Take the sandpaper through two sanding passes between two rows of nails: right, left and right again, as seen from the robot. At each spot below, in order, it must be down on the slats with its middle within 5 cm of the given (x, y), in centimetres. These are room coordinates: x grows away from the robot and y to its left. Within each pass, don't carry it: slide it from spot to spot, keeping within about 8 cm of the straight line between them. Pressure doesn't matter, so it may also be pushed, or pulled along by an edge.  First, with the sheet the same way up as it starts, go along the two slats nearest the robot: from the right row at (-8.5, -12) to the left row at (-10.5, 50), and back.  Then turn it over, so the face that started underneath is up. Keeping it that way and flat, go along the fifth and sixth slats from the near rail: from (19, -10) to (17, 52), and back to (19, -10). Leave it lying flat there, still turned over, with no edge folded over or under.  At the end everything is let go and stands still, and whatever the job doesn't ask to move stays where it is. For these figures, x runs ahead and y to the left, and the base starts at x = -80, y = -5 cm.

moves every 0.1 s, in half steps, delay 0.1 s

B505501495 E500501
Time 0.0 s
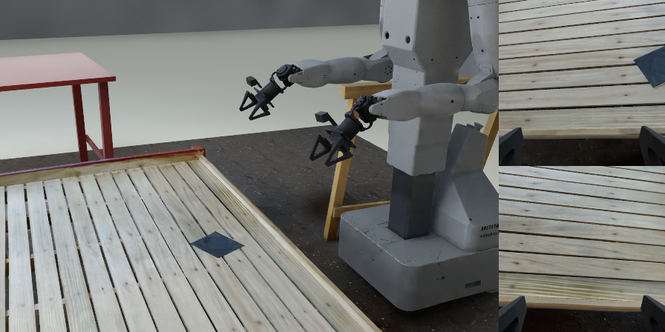C520 R495638769427563476460489591089e636604820 L550639636432564463464516592089e685603701 E500555

R503504497 L502498496 B509502489
R503506497 L502498496 B514504485
R501504498 B518505483
R501504498 B519506482
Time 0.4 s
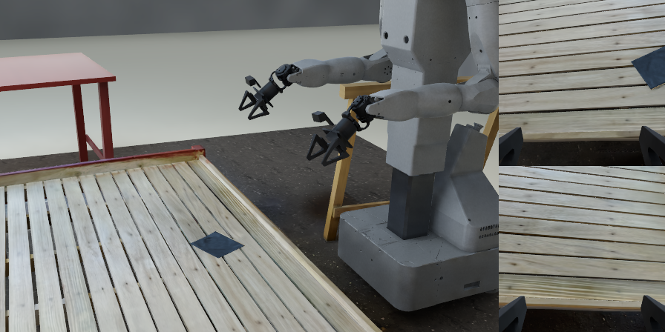C520 R493638771426563477461489592089e636604820 L546639637432564464465516592089e683603700 E500555

R503504499 B520506482
R503504499 B520507482
B519507483
B519507483
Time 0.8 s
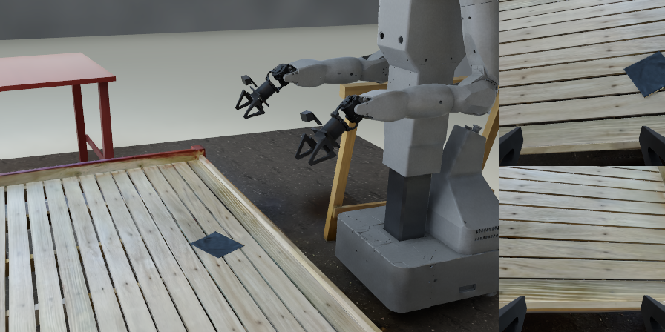C520 R490638774425563480465489593089e634604818 L537639639431564466469516594089e677603696 E500555

B519507483
B519506482
B519506482
B520506482
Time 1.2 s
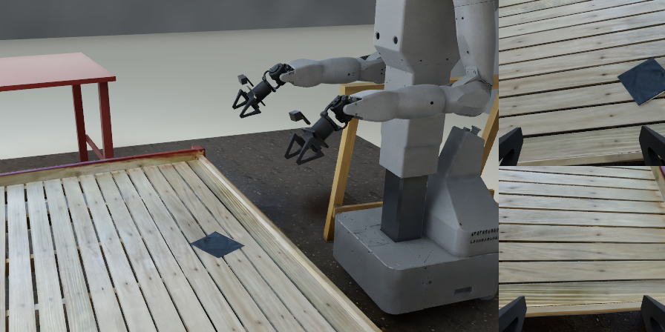C520 R486638777425563482468489594089e632604816 L529639640429564469472516595089e670603692 E500555

B519507482
B519507483
B519507483
B519507483
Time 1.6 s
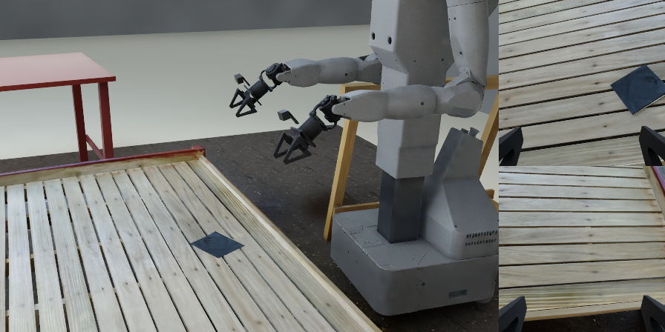C520 R482638781424563486473489595089e630604813 L519639642428564472476516596089e663603688 E500555

B519507482
B519507482
B519507482
B519506483
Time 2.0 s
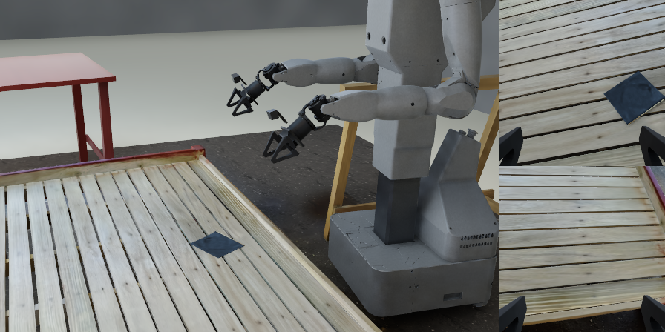C520 R479638785423563489476489596089e628604811 L511639644427564475480516597089e656603685 E500555

B519506483
B520506483
B520507482
B519507482
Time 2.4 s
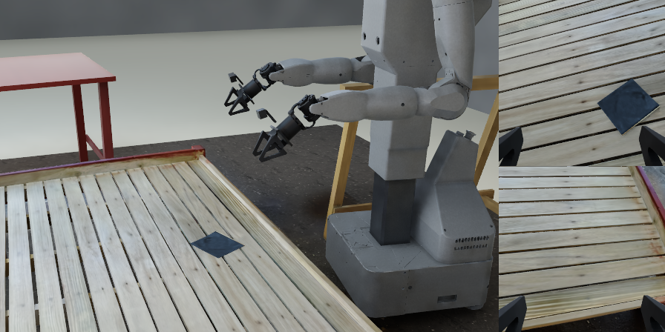C520 R476638788423563491480489597089e625604810 L503639647426564477483516597089e649603682 E500555

B519507482
B519507482
B519507483
B519507483
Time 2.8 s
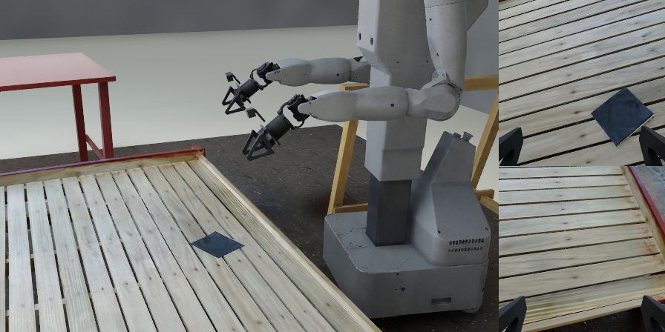C520 R473638792423563494483489598089e623604808 L494639650425564480487516598089e642603680 E500555

B519507483
B519507482
B519507482
B519507482
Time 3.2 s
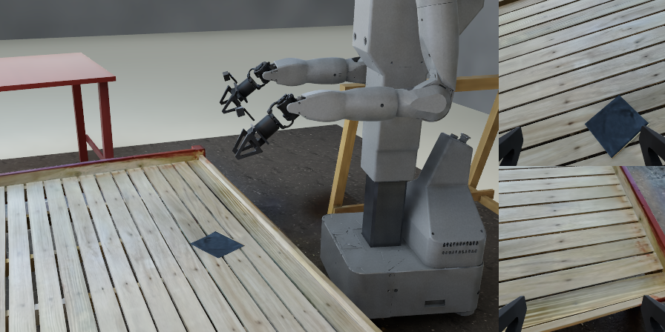C520 R470638796423563497487489599089e621604806 L486639653425564483491516598089e635603677 E500555

B519507483
B519507483
B519507483
B519507482
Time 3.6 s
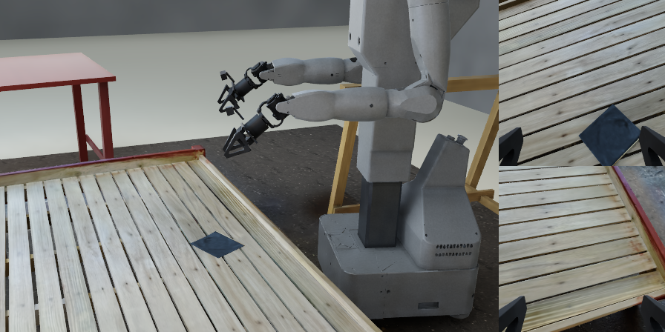C520 R468638799423563500490489599089e619604804 L479639656424564485494516599089e629603675 E500555

B519506482
B519506482
B519506482
B519506483
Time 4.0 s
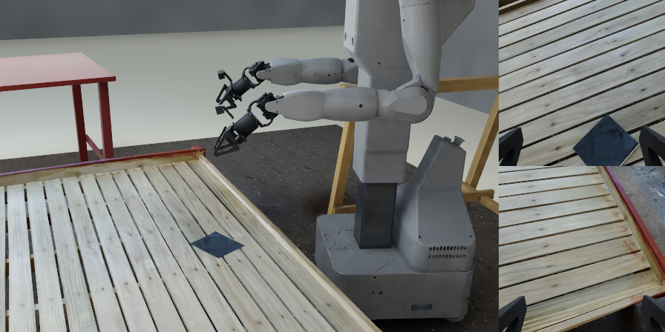C520 R466638803423563503495489599089e616604802 L470639660424564489498516599089e621603673 E500555

B519506483
B519505483
B519505482
B520505482
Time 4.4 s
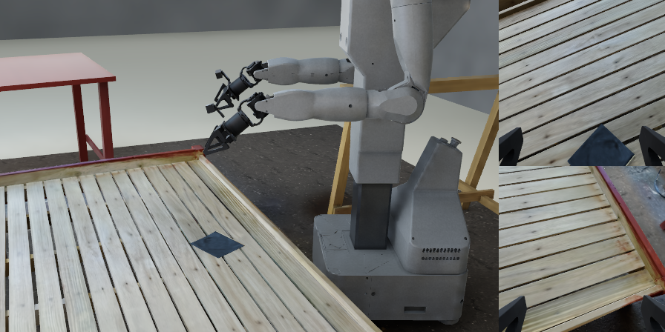C520 R464638807423563505498489599089e614604801 L464639663423564491501516599089e614603671 E500555

B520505482
B520505482
B520504483
B520504483
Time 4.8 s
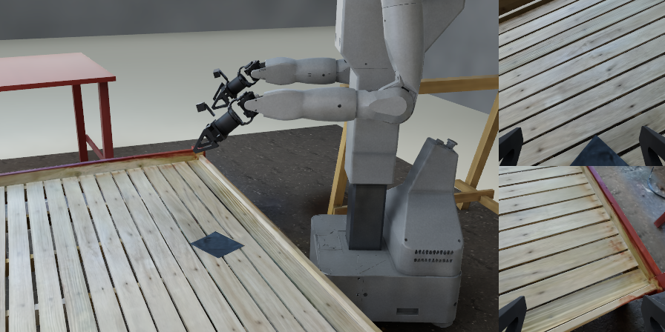C520 R461638811423563509502489599089e611604799 L455639668423564494506516599089e606603669 E500555

B520504483
B520504483
B520505482
B520505482
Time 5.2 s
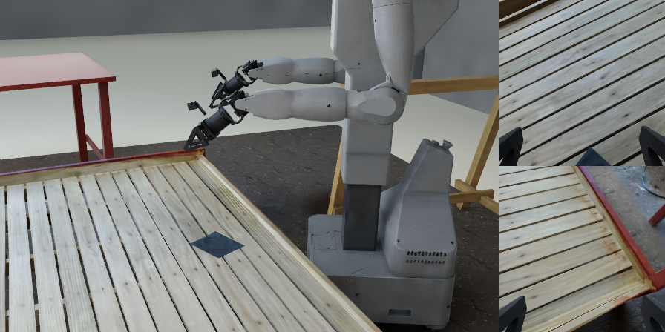C520 R459638815423563511505489599089e609604798 L449639672423564497509516598089e600603669 E500555

B520505482
B520505482
B520504483
B520504483
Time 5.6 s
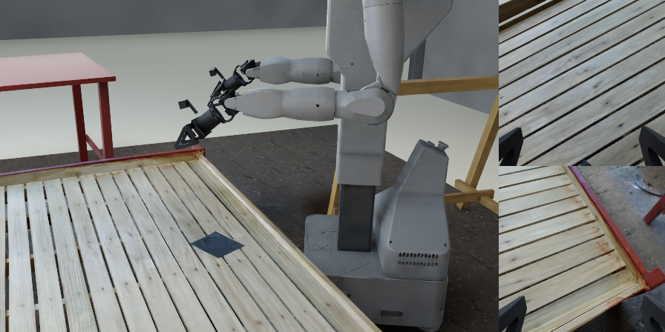C520 R457638820424563514509489599089e606604796 L441639677423564500513516598089e591603668 E500555

B520504483
B520505482
B520505482
B520505482
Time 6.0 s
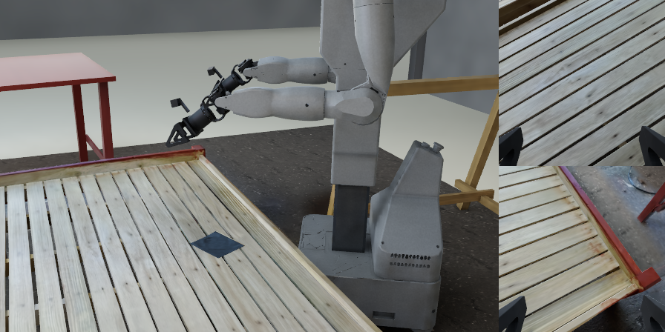C520 R456638824425563517513489598089e603604795 L434639682423564503517516597089e584603667 E500555

B520505482
B520505483
B519505483
B519505483
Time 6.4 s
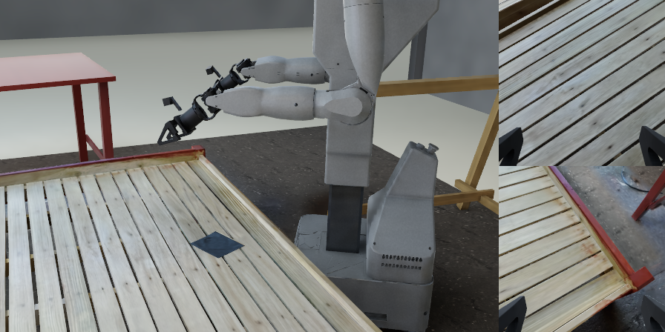C520 R454638828425563520516489598089e601604794 L428639687423564506520516597089e577603667 E500555

B519505482
B520504482
B520504482
B520505482
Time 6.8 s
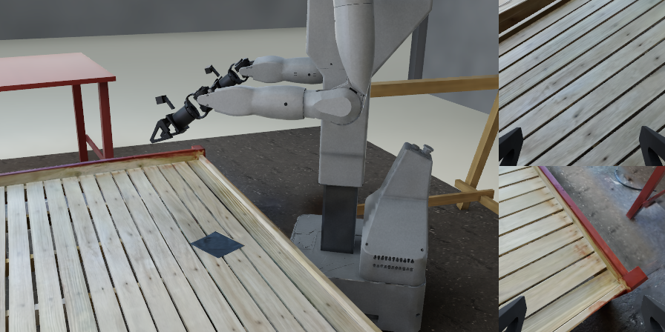C520 R453638833426563523520489597089e599604793 L421639693423564508523516596089e570603667 E500555

B520505483
B520505483
B520505482
B520505482
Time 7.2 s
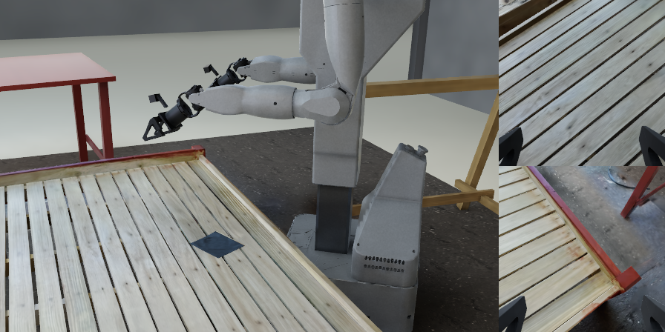C520 R452638838427563526524489596089e595604792 L414639699424564512527516595089e561603667 E500555

B520505483
B520505482
B520505483
B515504488
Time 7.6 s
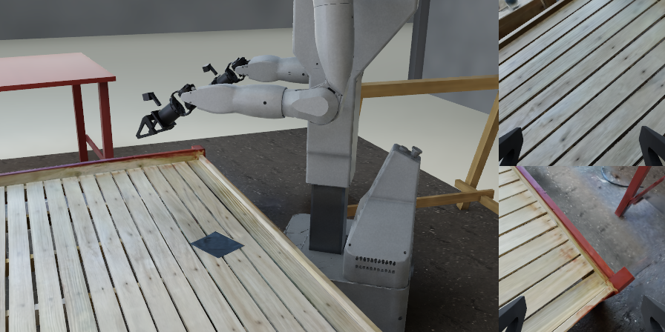C520 R451638842428563528527489596089e593604791 L409639704424564514530516594089e555603668 E500555

B510502493
B506501497
hold
hold
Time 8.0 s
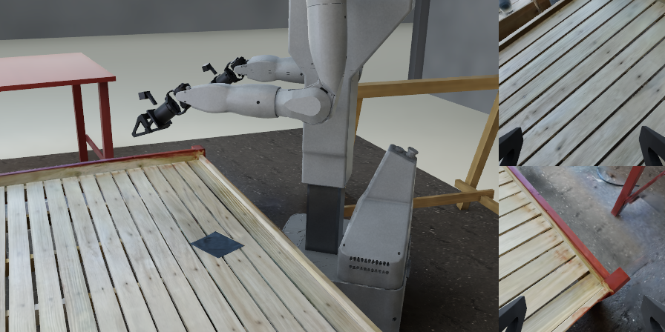C520 R450638844428563529529489595089e591604791 L405639708424564516532516593089e551603668 E500555

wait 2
L504504499e502500499
L510516492504496499500e511500496
L522534484508490497500e523500494
L538554475511486496500e537498492
L561580461514480491500e552498487
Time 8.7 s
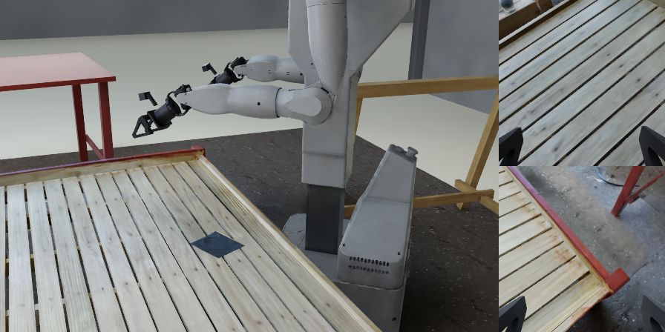C520 R450638844428563529529489595089e591604791 L407642706423562515527511596089e554603667 E500555

L576594449515474489500e565496485
L588602441515470489500e569492485
L599608431516464486500e573490486
L613614420515458482500e577486483
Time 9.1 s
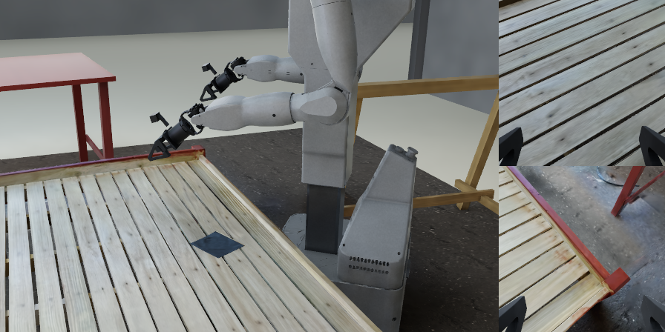C520 R450638844428563529529489595089e591604791 L420657697425566508510499600089e564602665 E500555

L628618411513454481500e578484482
L640614407512452479500e578480482
L652610405509452476500e577478485
L658604405506452475500e573476484
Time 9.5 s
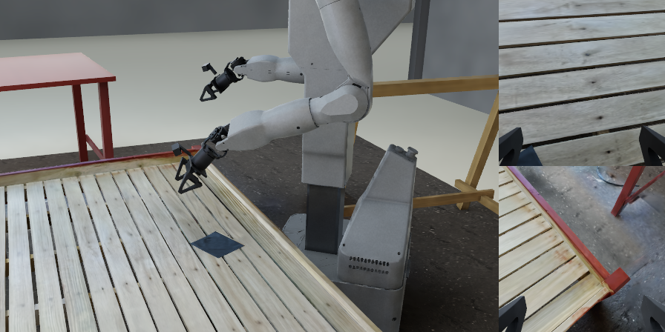C520 R450638844428563529529489595089e591604791 L447682676436576489471490595089e580599661 E500555

L658592411504452475500e569476485
L655578421503456476500e561476488
L642564432501462478500e553476489
L621550445500468481500e544480492
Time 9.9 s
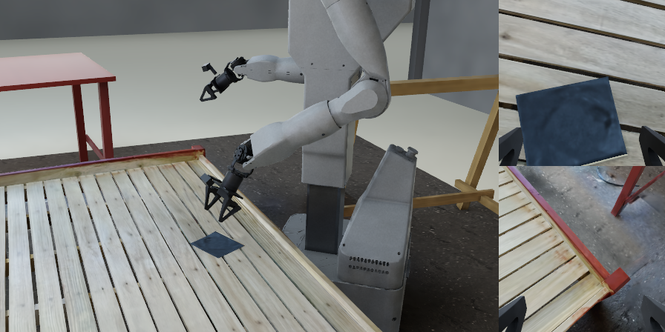C520 R450638844428563529529489595089e591604791 L476698660456586474442495581089e591595658 E500555

L592534459499476485500e532484494
L558518477499486492500e520490497
L525506492499494498500e508496499
L506502498
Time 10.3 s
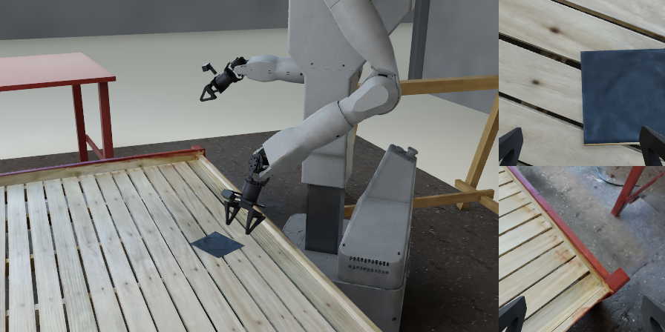C520 R450638844428563529529489595089e591604791 L491703654466588468433500574089e596592657 E500555

hold
hold
hold
L496506499500498500495
L493512498500498500495
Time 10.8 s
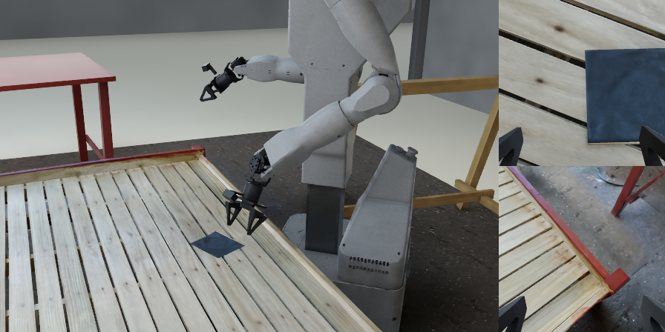C520 R450638844428563529529489595089e591604791 L490703654466588468432500574087e596593657 E500555

L489526497500498500482
L486534496500498500485
L484540495500498500477
L479540494500498500485e466518524
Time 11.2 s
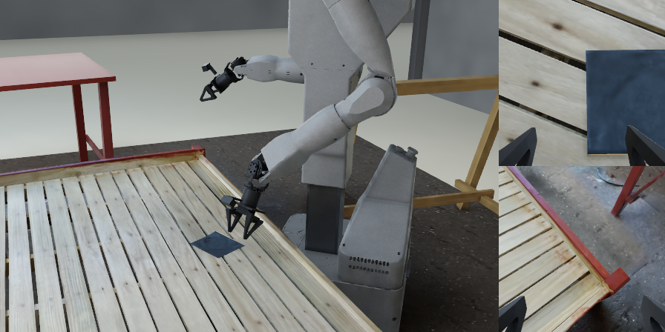C520 R450638844428563529529489595089e591604791 L489710653467588467431501572061e592594659 E500555

L484524497500500500493e478512522
L487518500500500500492
L489522504503500501492
L496520499502500499495
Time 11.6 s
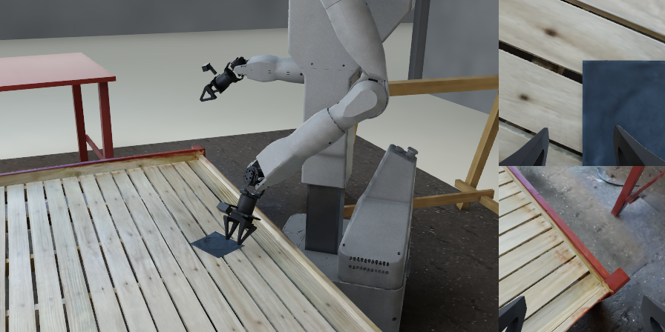C520 R450638844428563529529489595089e591604791 L486714651467588467430500572044e588597661 E500555

L493514498
L492514496
L489514497
L493508498
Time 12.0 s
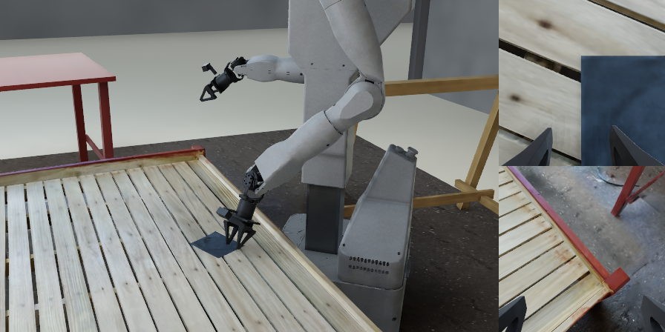C520 R450638844428563529529489595089e591604791 L486717652467589468430500572044e586598662 E500555

L493508498
L492510496
L494514494
L492510494
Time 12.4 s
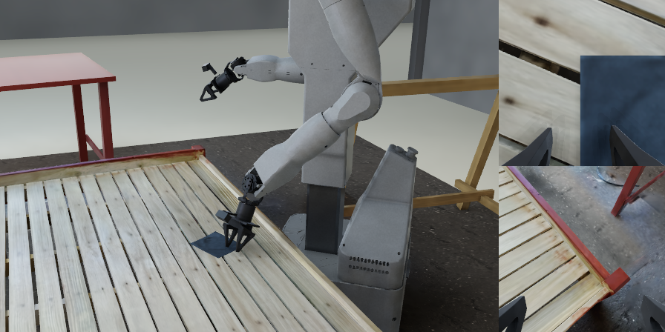C520 R450638844428563529529489595089e591604791 L485720651467589468430500572044e583598663 E500555

L492504496498500501460
L495500497498500501460
L497500499500500500471
L497500499500500500492
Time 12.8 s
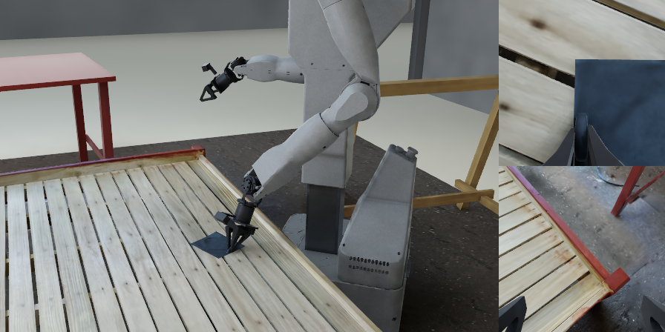C520 R450638844428563529529489595089e591604791 L484720651467589468430500571009e582599663 E500555

L497500499500500500493
L499500498500500500493
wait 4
L503496522500502500493
L504490545
L512492587500516500493
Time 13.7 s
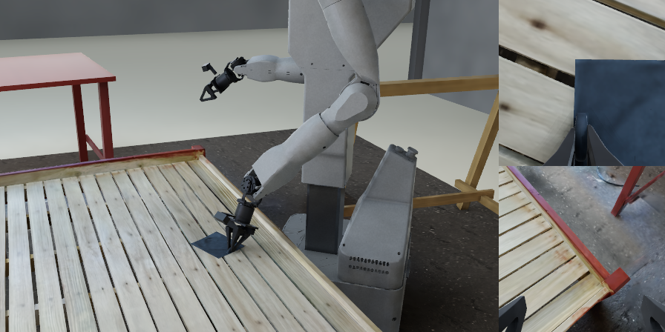C520 R450638844428563529529489595089e591604791 L484720652467588467431501572009e583599664 E500555

L515496621503526501493
L522502640502532499493
L528504634502532499493
L523502627502532499493
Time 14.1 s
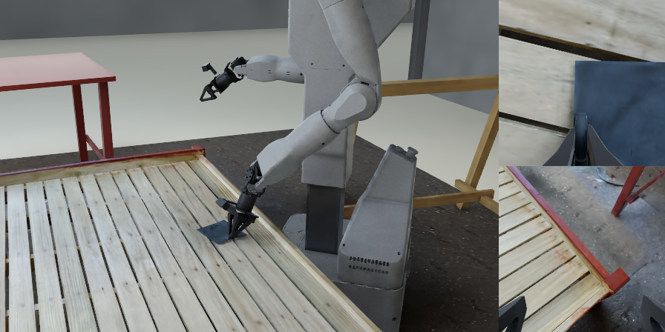C520 R450638844428563529529489595089e591604791 L486719679460588475448500585009e585599667 E500555

L519500620500530500493
L515500594500522500493
L509500573502516499493
L509498516502508499493
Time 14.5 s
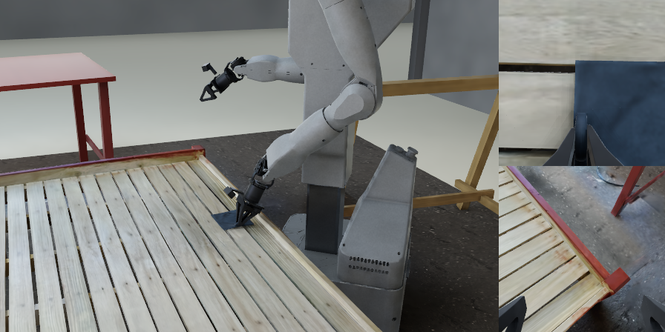C520 R450638844428563529529489595089e591604791 L490719699456588483463499593009e586598669 E500555

L513498468
L529502410
L547504381
L564506363
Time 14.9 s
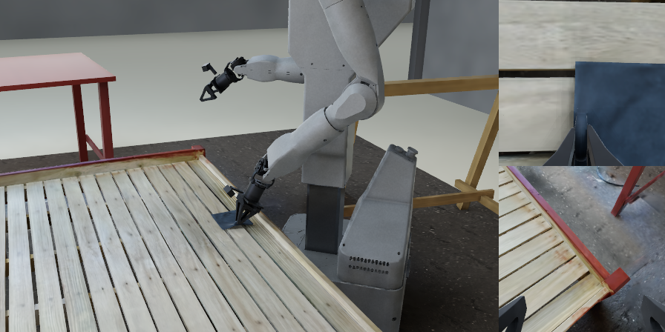C520 R450638844428563529529489595089e591604791 L490718693454588486464497593009e588597666 E500555

L568506361
L563502367
L558500369
L556498372
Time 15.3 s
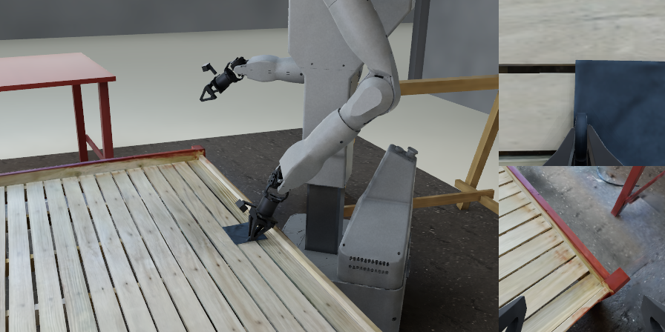C520 R450638844428563529529489595089e591604791 L502719663456588485464498593009e596590650 E500555

L558500369
L559500368
L559500368
L561502366
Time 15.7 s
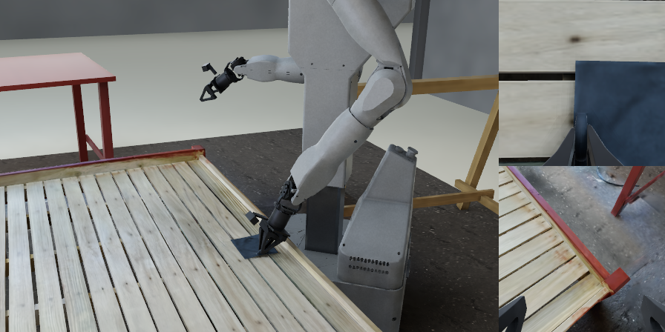C520 R450638844428563529529489595089e591604791 L511719639455588485464498593009e600584639 E500555

L559502367
L559500367
L558498369
L559500368
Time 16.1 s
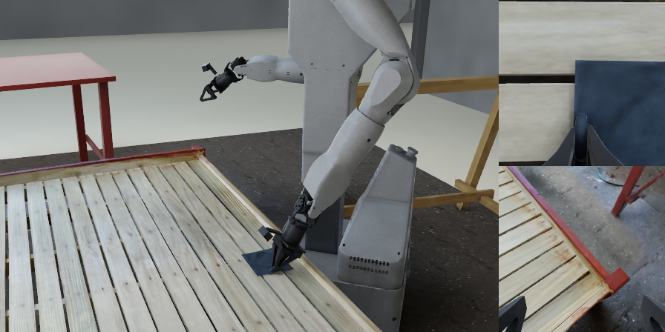C520 R450638844428563529529489595089e591604791 L521719614455588485465498593009e601578629 E500555

L559500367
L559500367
L555498368
L554498366
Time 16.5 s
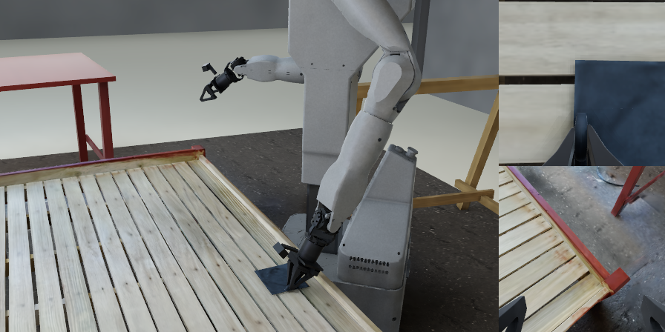C520 R450638844428563529529489595089e591604791 L531720589455588485465498594009e598575623 E500555

L552498367
L550498372
L540498379
L521498411
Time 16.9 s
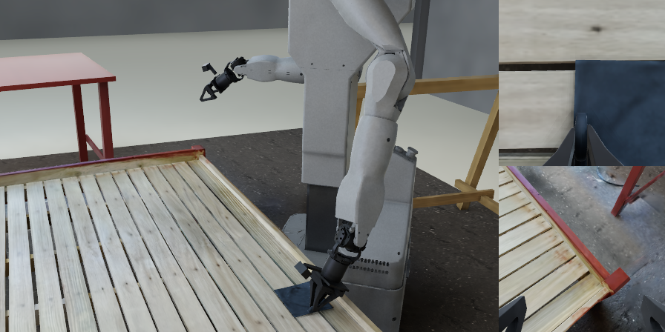C520 R450638844428563529529489595089e591604791 L544719564457589485465499594009e592575619 E500555

L509500434
L493500492
L479500532
L464502588
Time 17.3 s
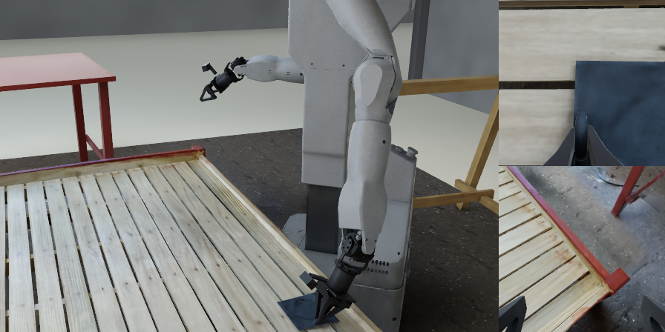C520 R450638844428563529529489595089e591604791 L540718557455587483465500594009e588577618 E500555

L476504611
L479504632
L474504637
L465502634
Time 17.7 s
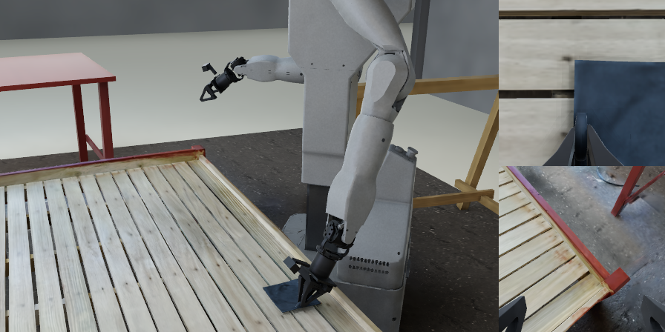C520 R450638844428563530529489595089e591604791 L533719579455588482464500593009e596575621 E500555

L460500633
L460500632
L460500633
L460502633
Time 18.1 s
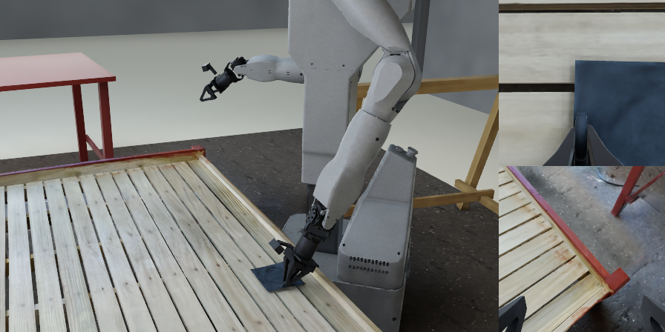C520 R450638844428563530529489595089e591604791 L525718603456588482464501593009e600576626 E500555

L456502635
L447500638
L442498637
L446498636
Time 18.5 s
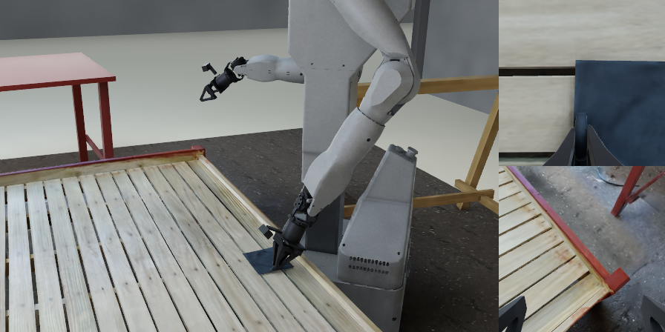C520 R450638844428563530529489595089e591604791 L518719625457588482464501593009e601580633 E500555

L448500635
L448500635
L446500636
L444498637
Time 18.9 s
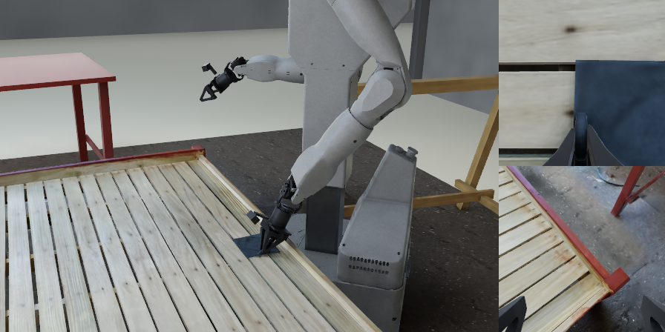C520 R450638844428563530529489595089e591604791 L508719653457588483464501593009e598587645 E500555

L444498637
L445496639
L446498636
L447498632
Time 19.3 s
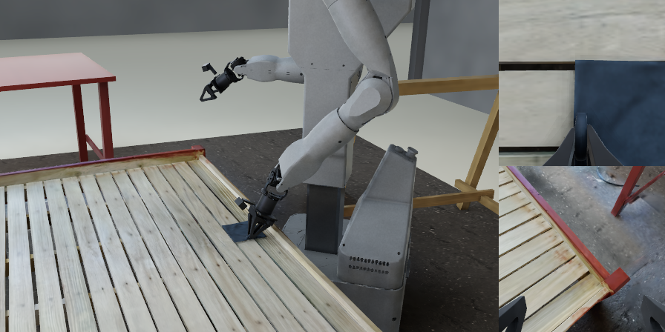C520 R450638844428563530529489595089e591604791 L497719679456588483464500593009e592594658 E500555

L453500625
L463498597
L472498573
L487500536
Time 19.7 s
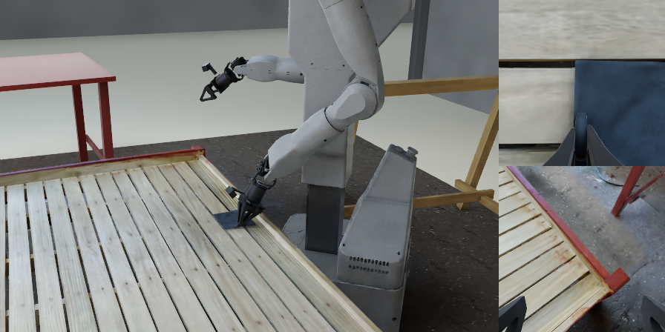C520 R450638844428563530529489595089e591604791 L489718700455588485464498593009e586598669 E500555

L499502509
L504502494
L506502494
L507502496
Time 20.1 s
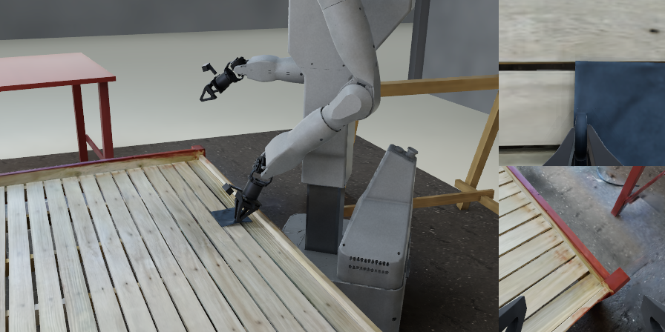C520 R450638844428563530529489595089e591604791 L488718702455588485464498593009e585599672 E500555

L507502496
L505502496
L506502498
hold
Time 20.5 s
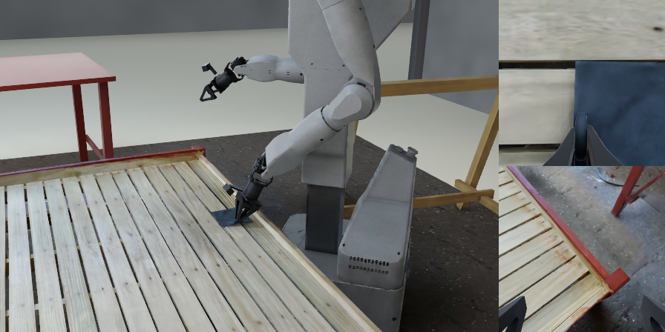C520 R450638844428563530529489595089e591604791 L488718701455588485464498593009e585599671 E500555

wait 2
L491488484
L480478466
L463458432
L449442410
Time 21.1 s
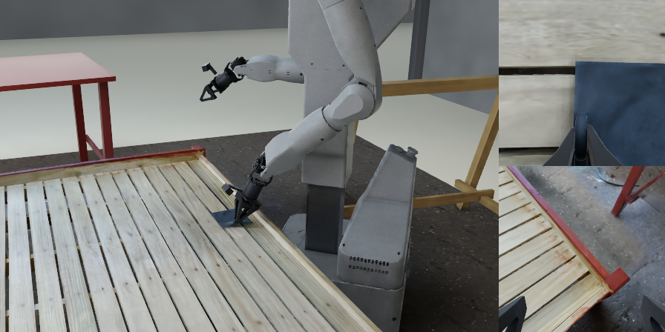C520 R450638844428563530529489595089e591604791 L486715696457589485465499594009e586598667 E500555

L440432396
L439430394
L442432397
L443430399
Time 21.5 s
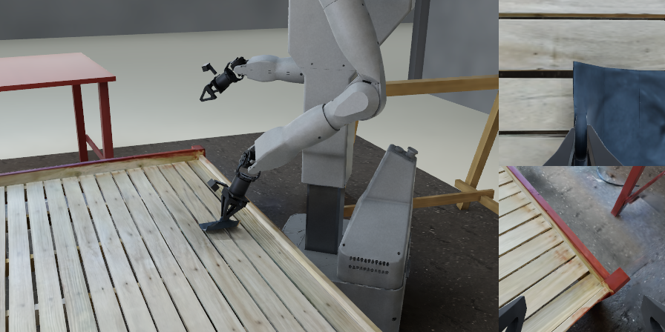C520 R450638844428563530529489595089e591604791 L476704677456589484464499593009e585596656 E500555

L443430399
L442430401
L439434411
L434436417
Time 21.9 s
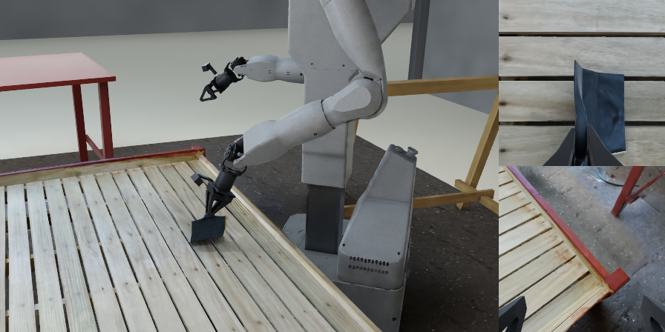C520 R450638844428563530529489595089e591604791 L464689654457589483464500593009e582594644 E500555

L425460470
L414482520
L406500567
L411510588
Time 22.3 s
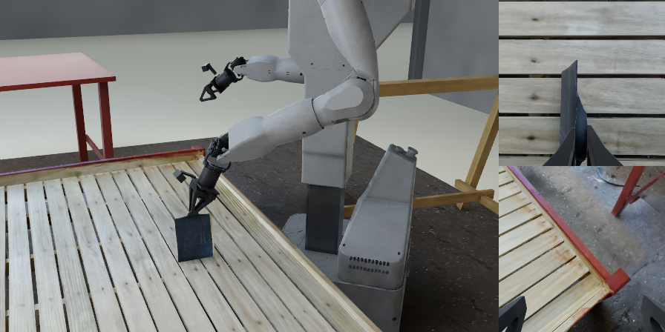C520 R450638844428563529529489595089e591604791 L451686650457589482464501593009e573595642 E500555

L417514586
L421520579
L426530581
L428538589
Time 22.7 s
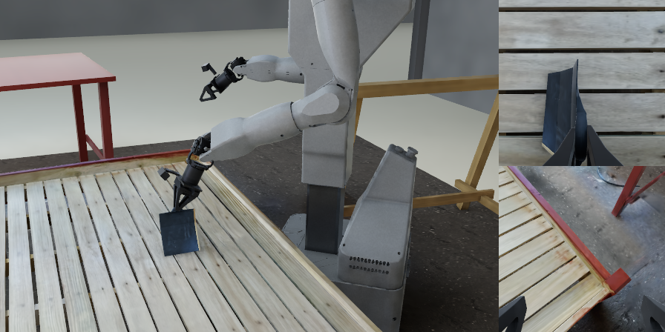C520 R450638844428563529529489595089e591604791 L439690664457589483464500593009e560600652 E500555

L435554595
L438564600
L441568602
L444562598
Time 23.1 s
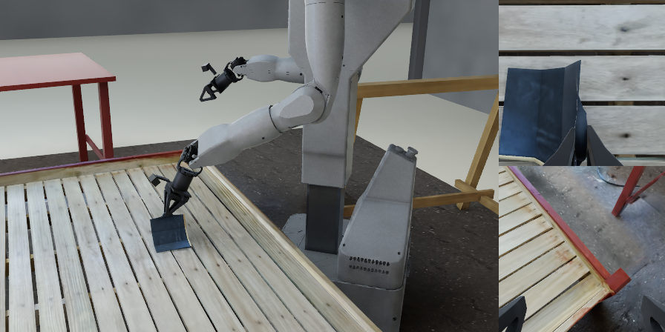C520 R450638844428563529529489595089e591604791 L429703680457589483464501593009e545603665 E500555

L457534567
L459530566
L470520548
L479540545
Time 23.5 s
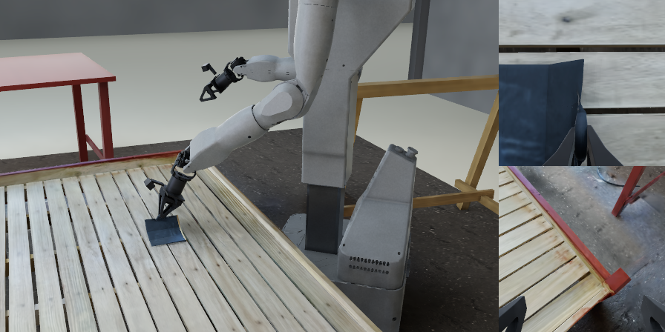C520 R450638844428563529529489595089e591604791 L422713694457589483464500593009e531602679 E500555

L471520547
L476522548
L469514561
L475506544
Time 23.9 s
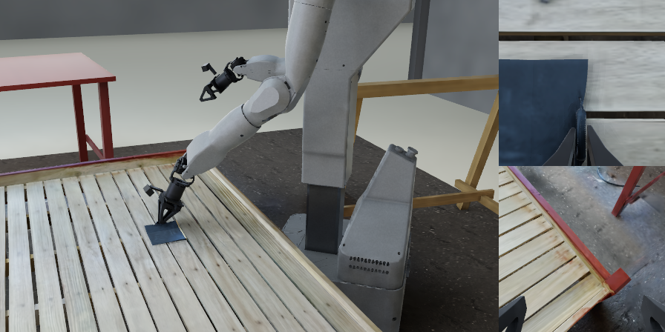C520 R450638844428563529529489595089e591604791 L420720700457589483464501593009e523599686 E500555

L481494525
L486490515
L497498503
hold
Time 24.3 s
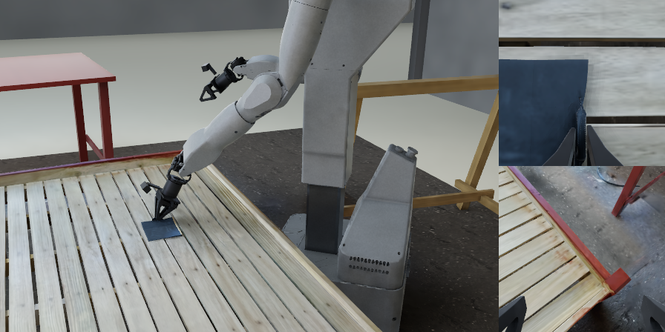C520 R450638844428563529529489595089e591604791 L417718705456588484464499593009e518598690 E500555

hold
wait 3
L506498481
L514498460
L533502415
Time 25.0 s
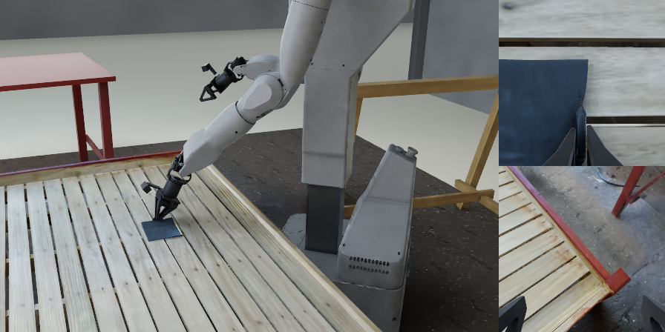C520 R450638844428563529529489595089e591604791 L416717704455588485465498594009e521599686 E500555

L550508382
L562514357
L564512350495498497493
L561508360
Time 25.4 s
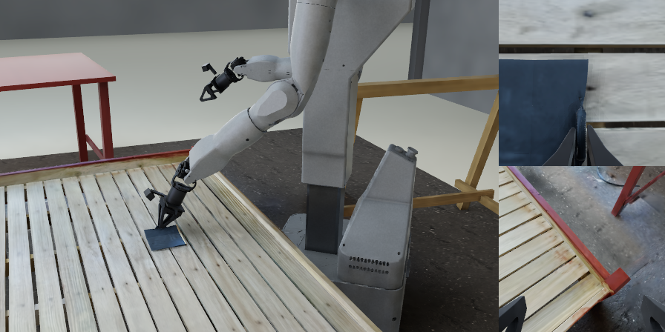C520 R450638844428563529529489595089e591604791 L426719680455588484464499593009e532601672 E500555

L555504368
L554502370
L554500366
L558502363
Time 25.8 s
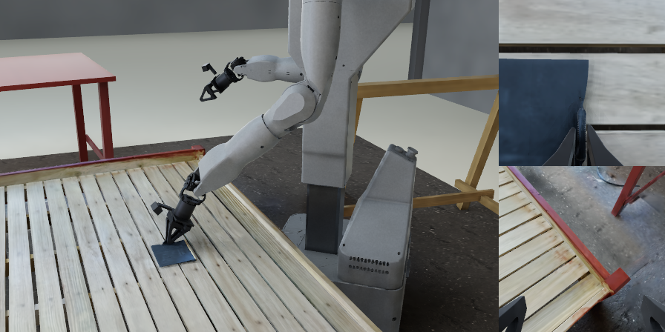C520 R450638844428563529529489595089e591604791 L435719656455588484464498593009e542601657 E500555

L558504363
L558504365
L554500366
L555500366
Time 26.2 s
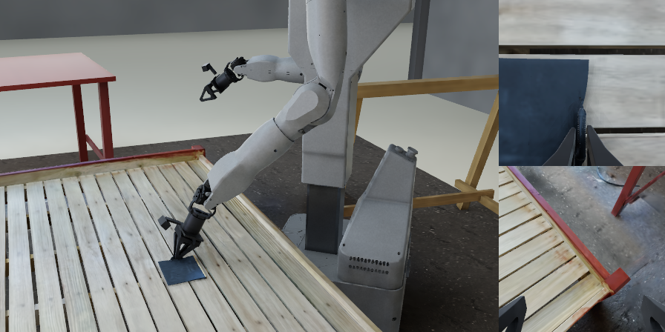C520 R450638844428563529529489595089e591604791 L444719631455588485464498593009e548597643 E500555

L554500366
L556502363
L556502363
L554500364
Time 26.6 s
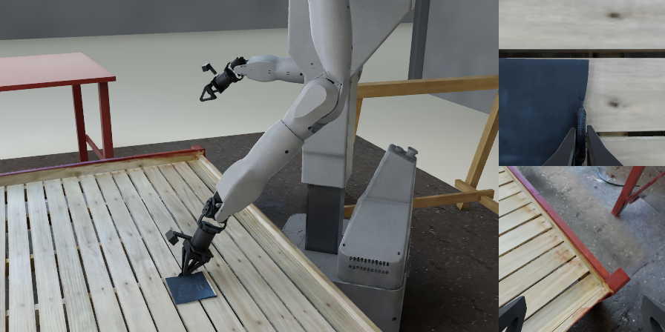C520 R450638844428563529529489595089e591604791 L454719606455588485465498594009e551593633 E500555

L551498363
L551498363
L551498363
L548498370
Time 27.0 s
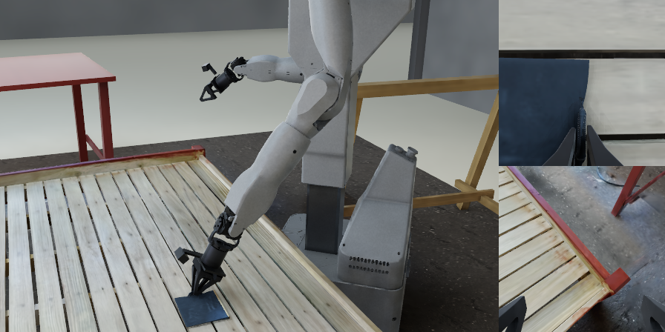C520 R450638844428563529529489595089e591604791 L465720581455588485465498594009e548589626 E500555

L546498373
L523494406
L511494433
L491496492
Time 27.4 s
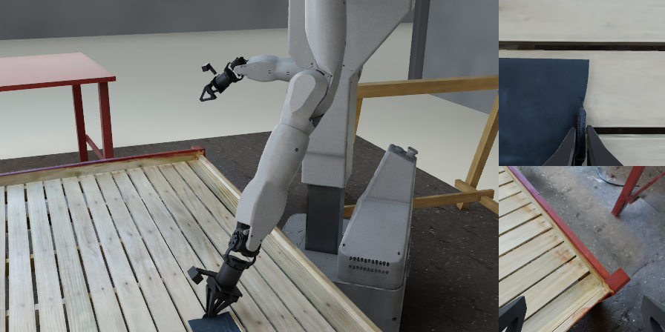C520 R450638844428563529529489595089e591604791 L473719559456588483464500593009e542587623 E500555

L474500536
L463502592
L474510612
L476512630
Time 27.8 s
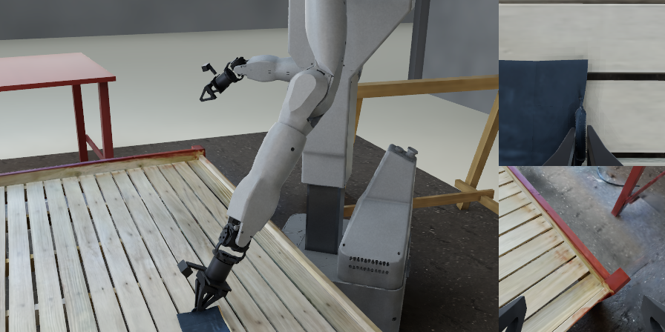C520 R450638844428563529529489595089e591604791 L465717568455587482464501593009e544587623 E500555

L466510638
L460506640
L455502637
L452502636
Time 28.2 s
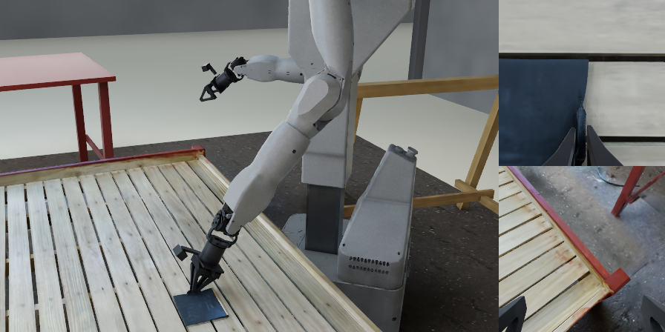C520 R450638844428563529529489595089e591604791 L458719595456588482464501593009e552591629 E500555

L452502636
L447500638
L445500638
L444500637
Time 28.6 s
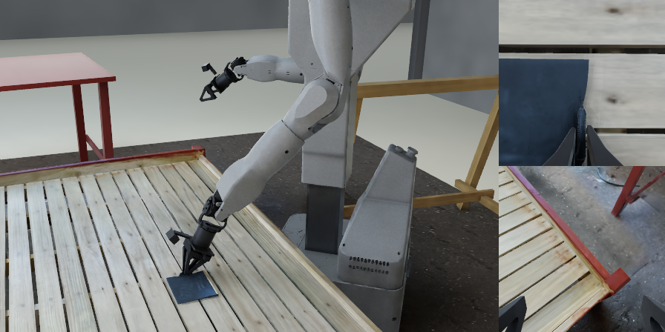C520 R450638844428563529529489595089e591604791 L450719620456588482463501593009e551596639 E500555

L445498638
L445498640
L445498638
L445498638
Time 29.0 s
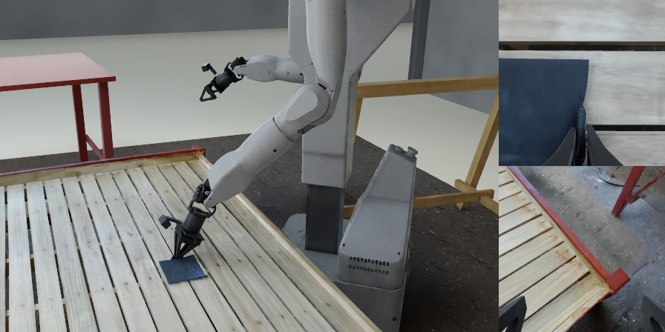C520 R450638844428563529529489595089e591604791 L440719645456588482464501593009e545600651 E500555

L443496639
L444498637
L444498637
L444496637
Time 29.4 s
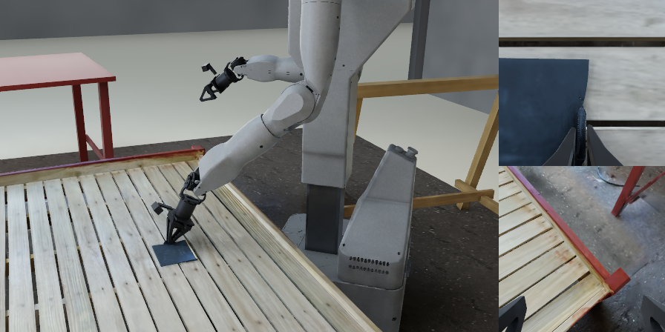C520 R450638844428563529529489595089e591604791 L431720670457588483464501593009e536602666 E500555

L443494639
L444494635
L447492631
L456492603
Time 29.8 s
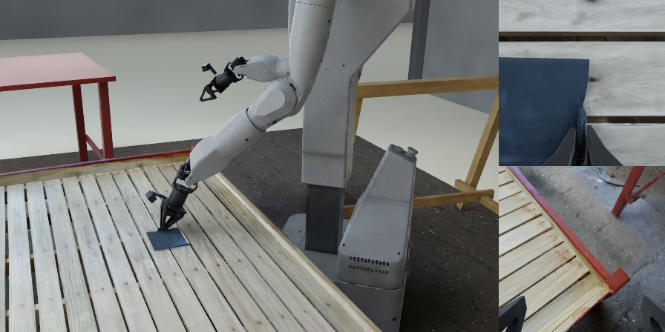C520 R450638844428563529529489595089e591604791 L422720694456588483464500593009e525600682 E500555

L466492576
L482496540
L491498509
L502502493
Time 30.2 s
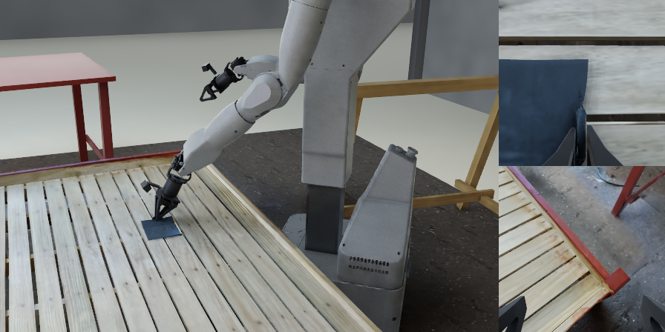C520 R450638844428563529529489595089e591604791 L416718707455588485465498594009e518598691 E500555

L504502492
L503502495
L503502497
hold
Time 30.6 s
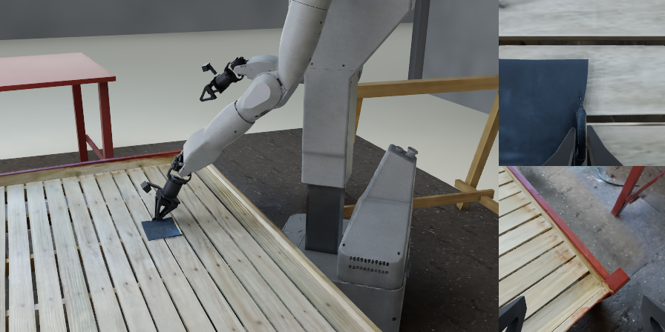C520 R450638844428563529529489595089e591604791 L416718706455588484465499594009e518598691 E500555

L502500499499500498533
L502502499499500498533
L500500500500500500526
L499498503500500500507
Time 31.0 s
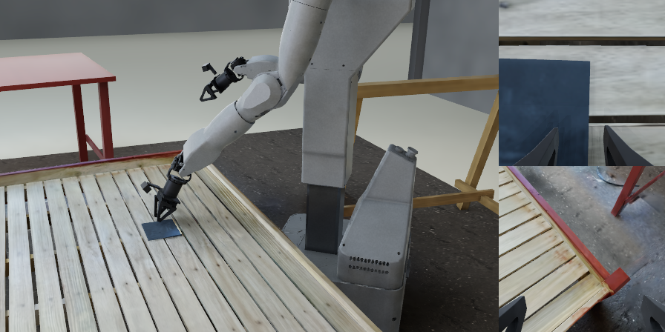C520 R450638844428563529529489595089e591604791 L417719706456588484464500593040e518598691 E500555

hold
hold
hold
L503478501
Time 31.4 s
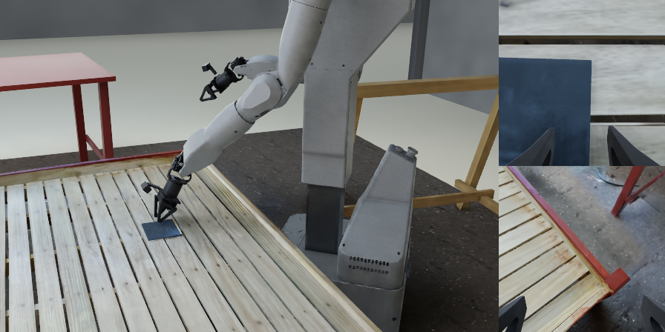C520 R450638844428563529529489595089e591604791 L417719706456588484464500593040e520598690 E500555

L508458504
L521440499
L528454489
L542442480
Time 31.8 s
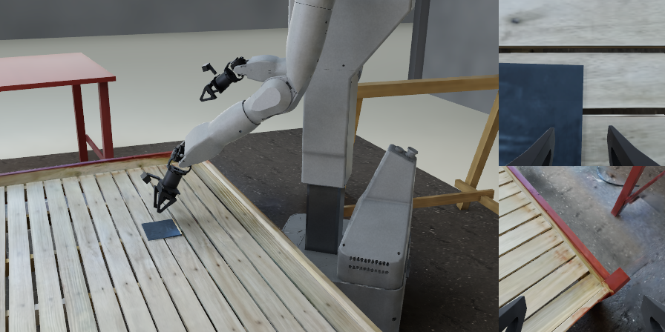C520 R450638844428563529529489595089e591604791 L418707707455588484465499594040e529601685 E500555

L552422472
L558400470
L556424471
L547448476e572504482
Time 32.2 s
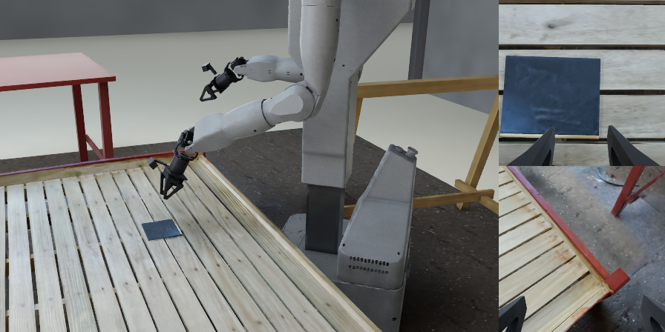C520 R450638844428563529529489595089e591604791 L426691701455588483464499593040e544604678 E500555

L527480487e540502499
L510494499
L508504512
L502500512
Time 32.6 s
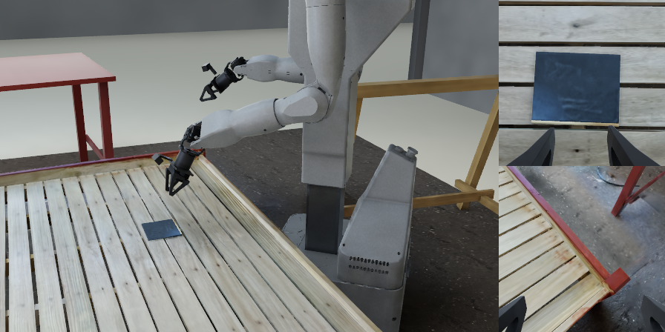C520 R450638844428563529529489595089e591604791 L430689697456588482463501593040e551604675 E500555

L502500506
hold
hold
hold
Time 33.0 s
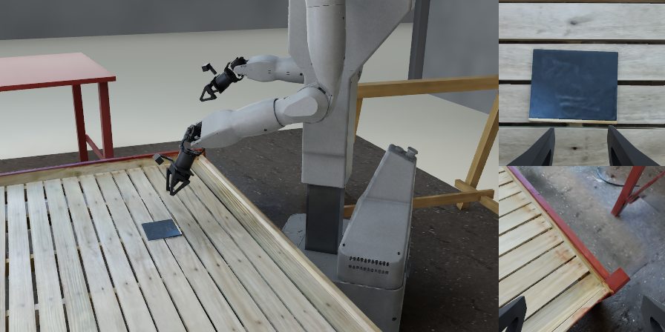C520 R450638844428563529529489595089e591604791 L430689698457588482463501593040e551604676 E500555

hold
hold
hold
hold
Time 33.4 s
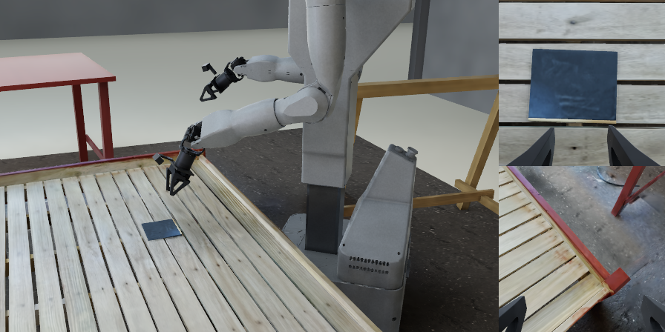C520 R450638844428563529529489595089e591604791 L430689698457588482464501593040e551604676 E500555

hold
hold
hold
hold
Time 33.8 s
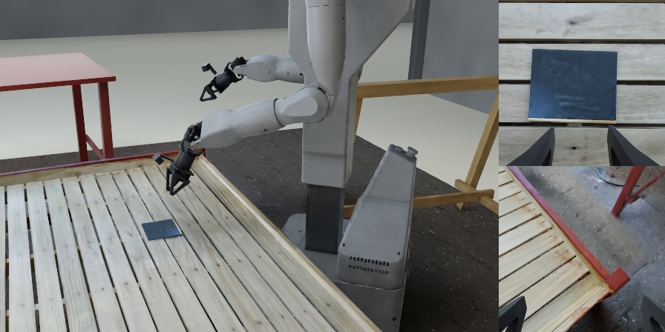C520 R450638844428563529529489595089e591604791 L430689698457588482464501593040e551604676 E500555

done
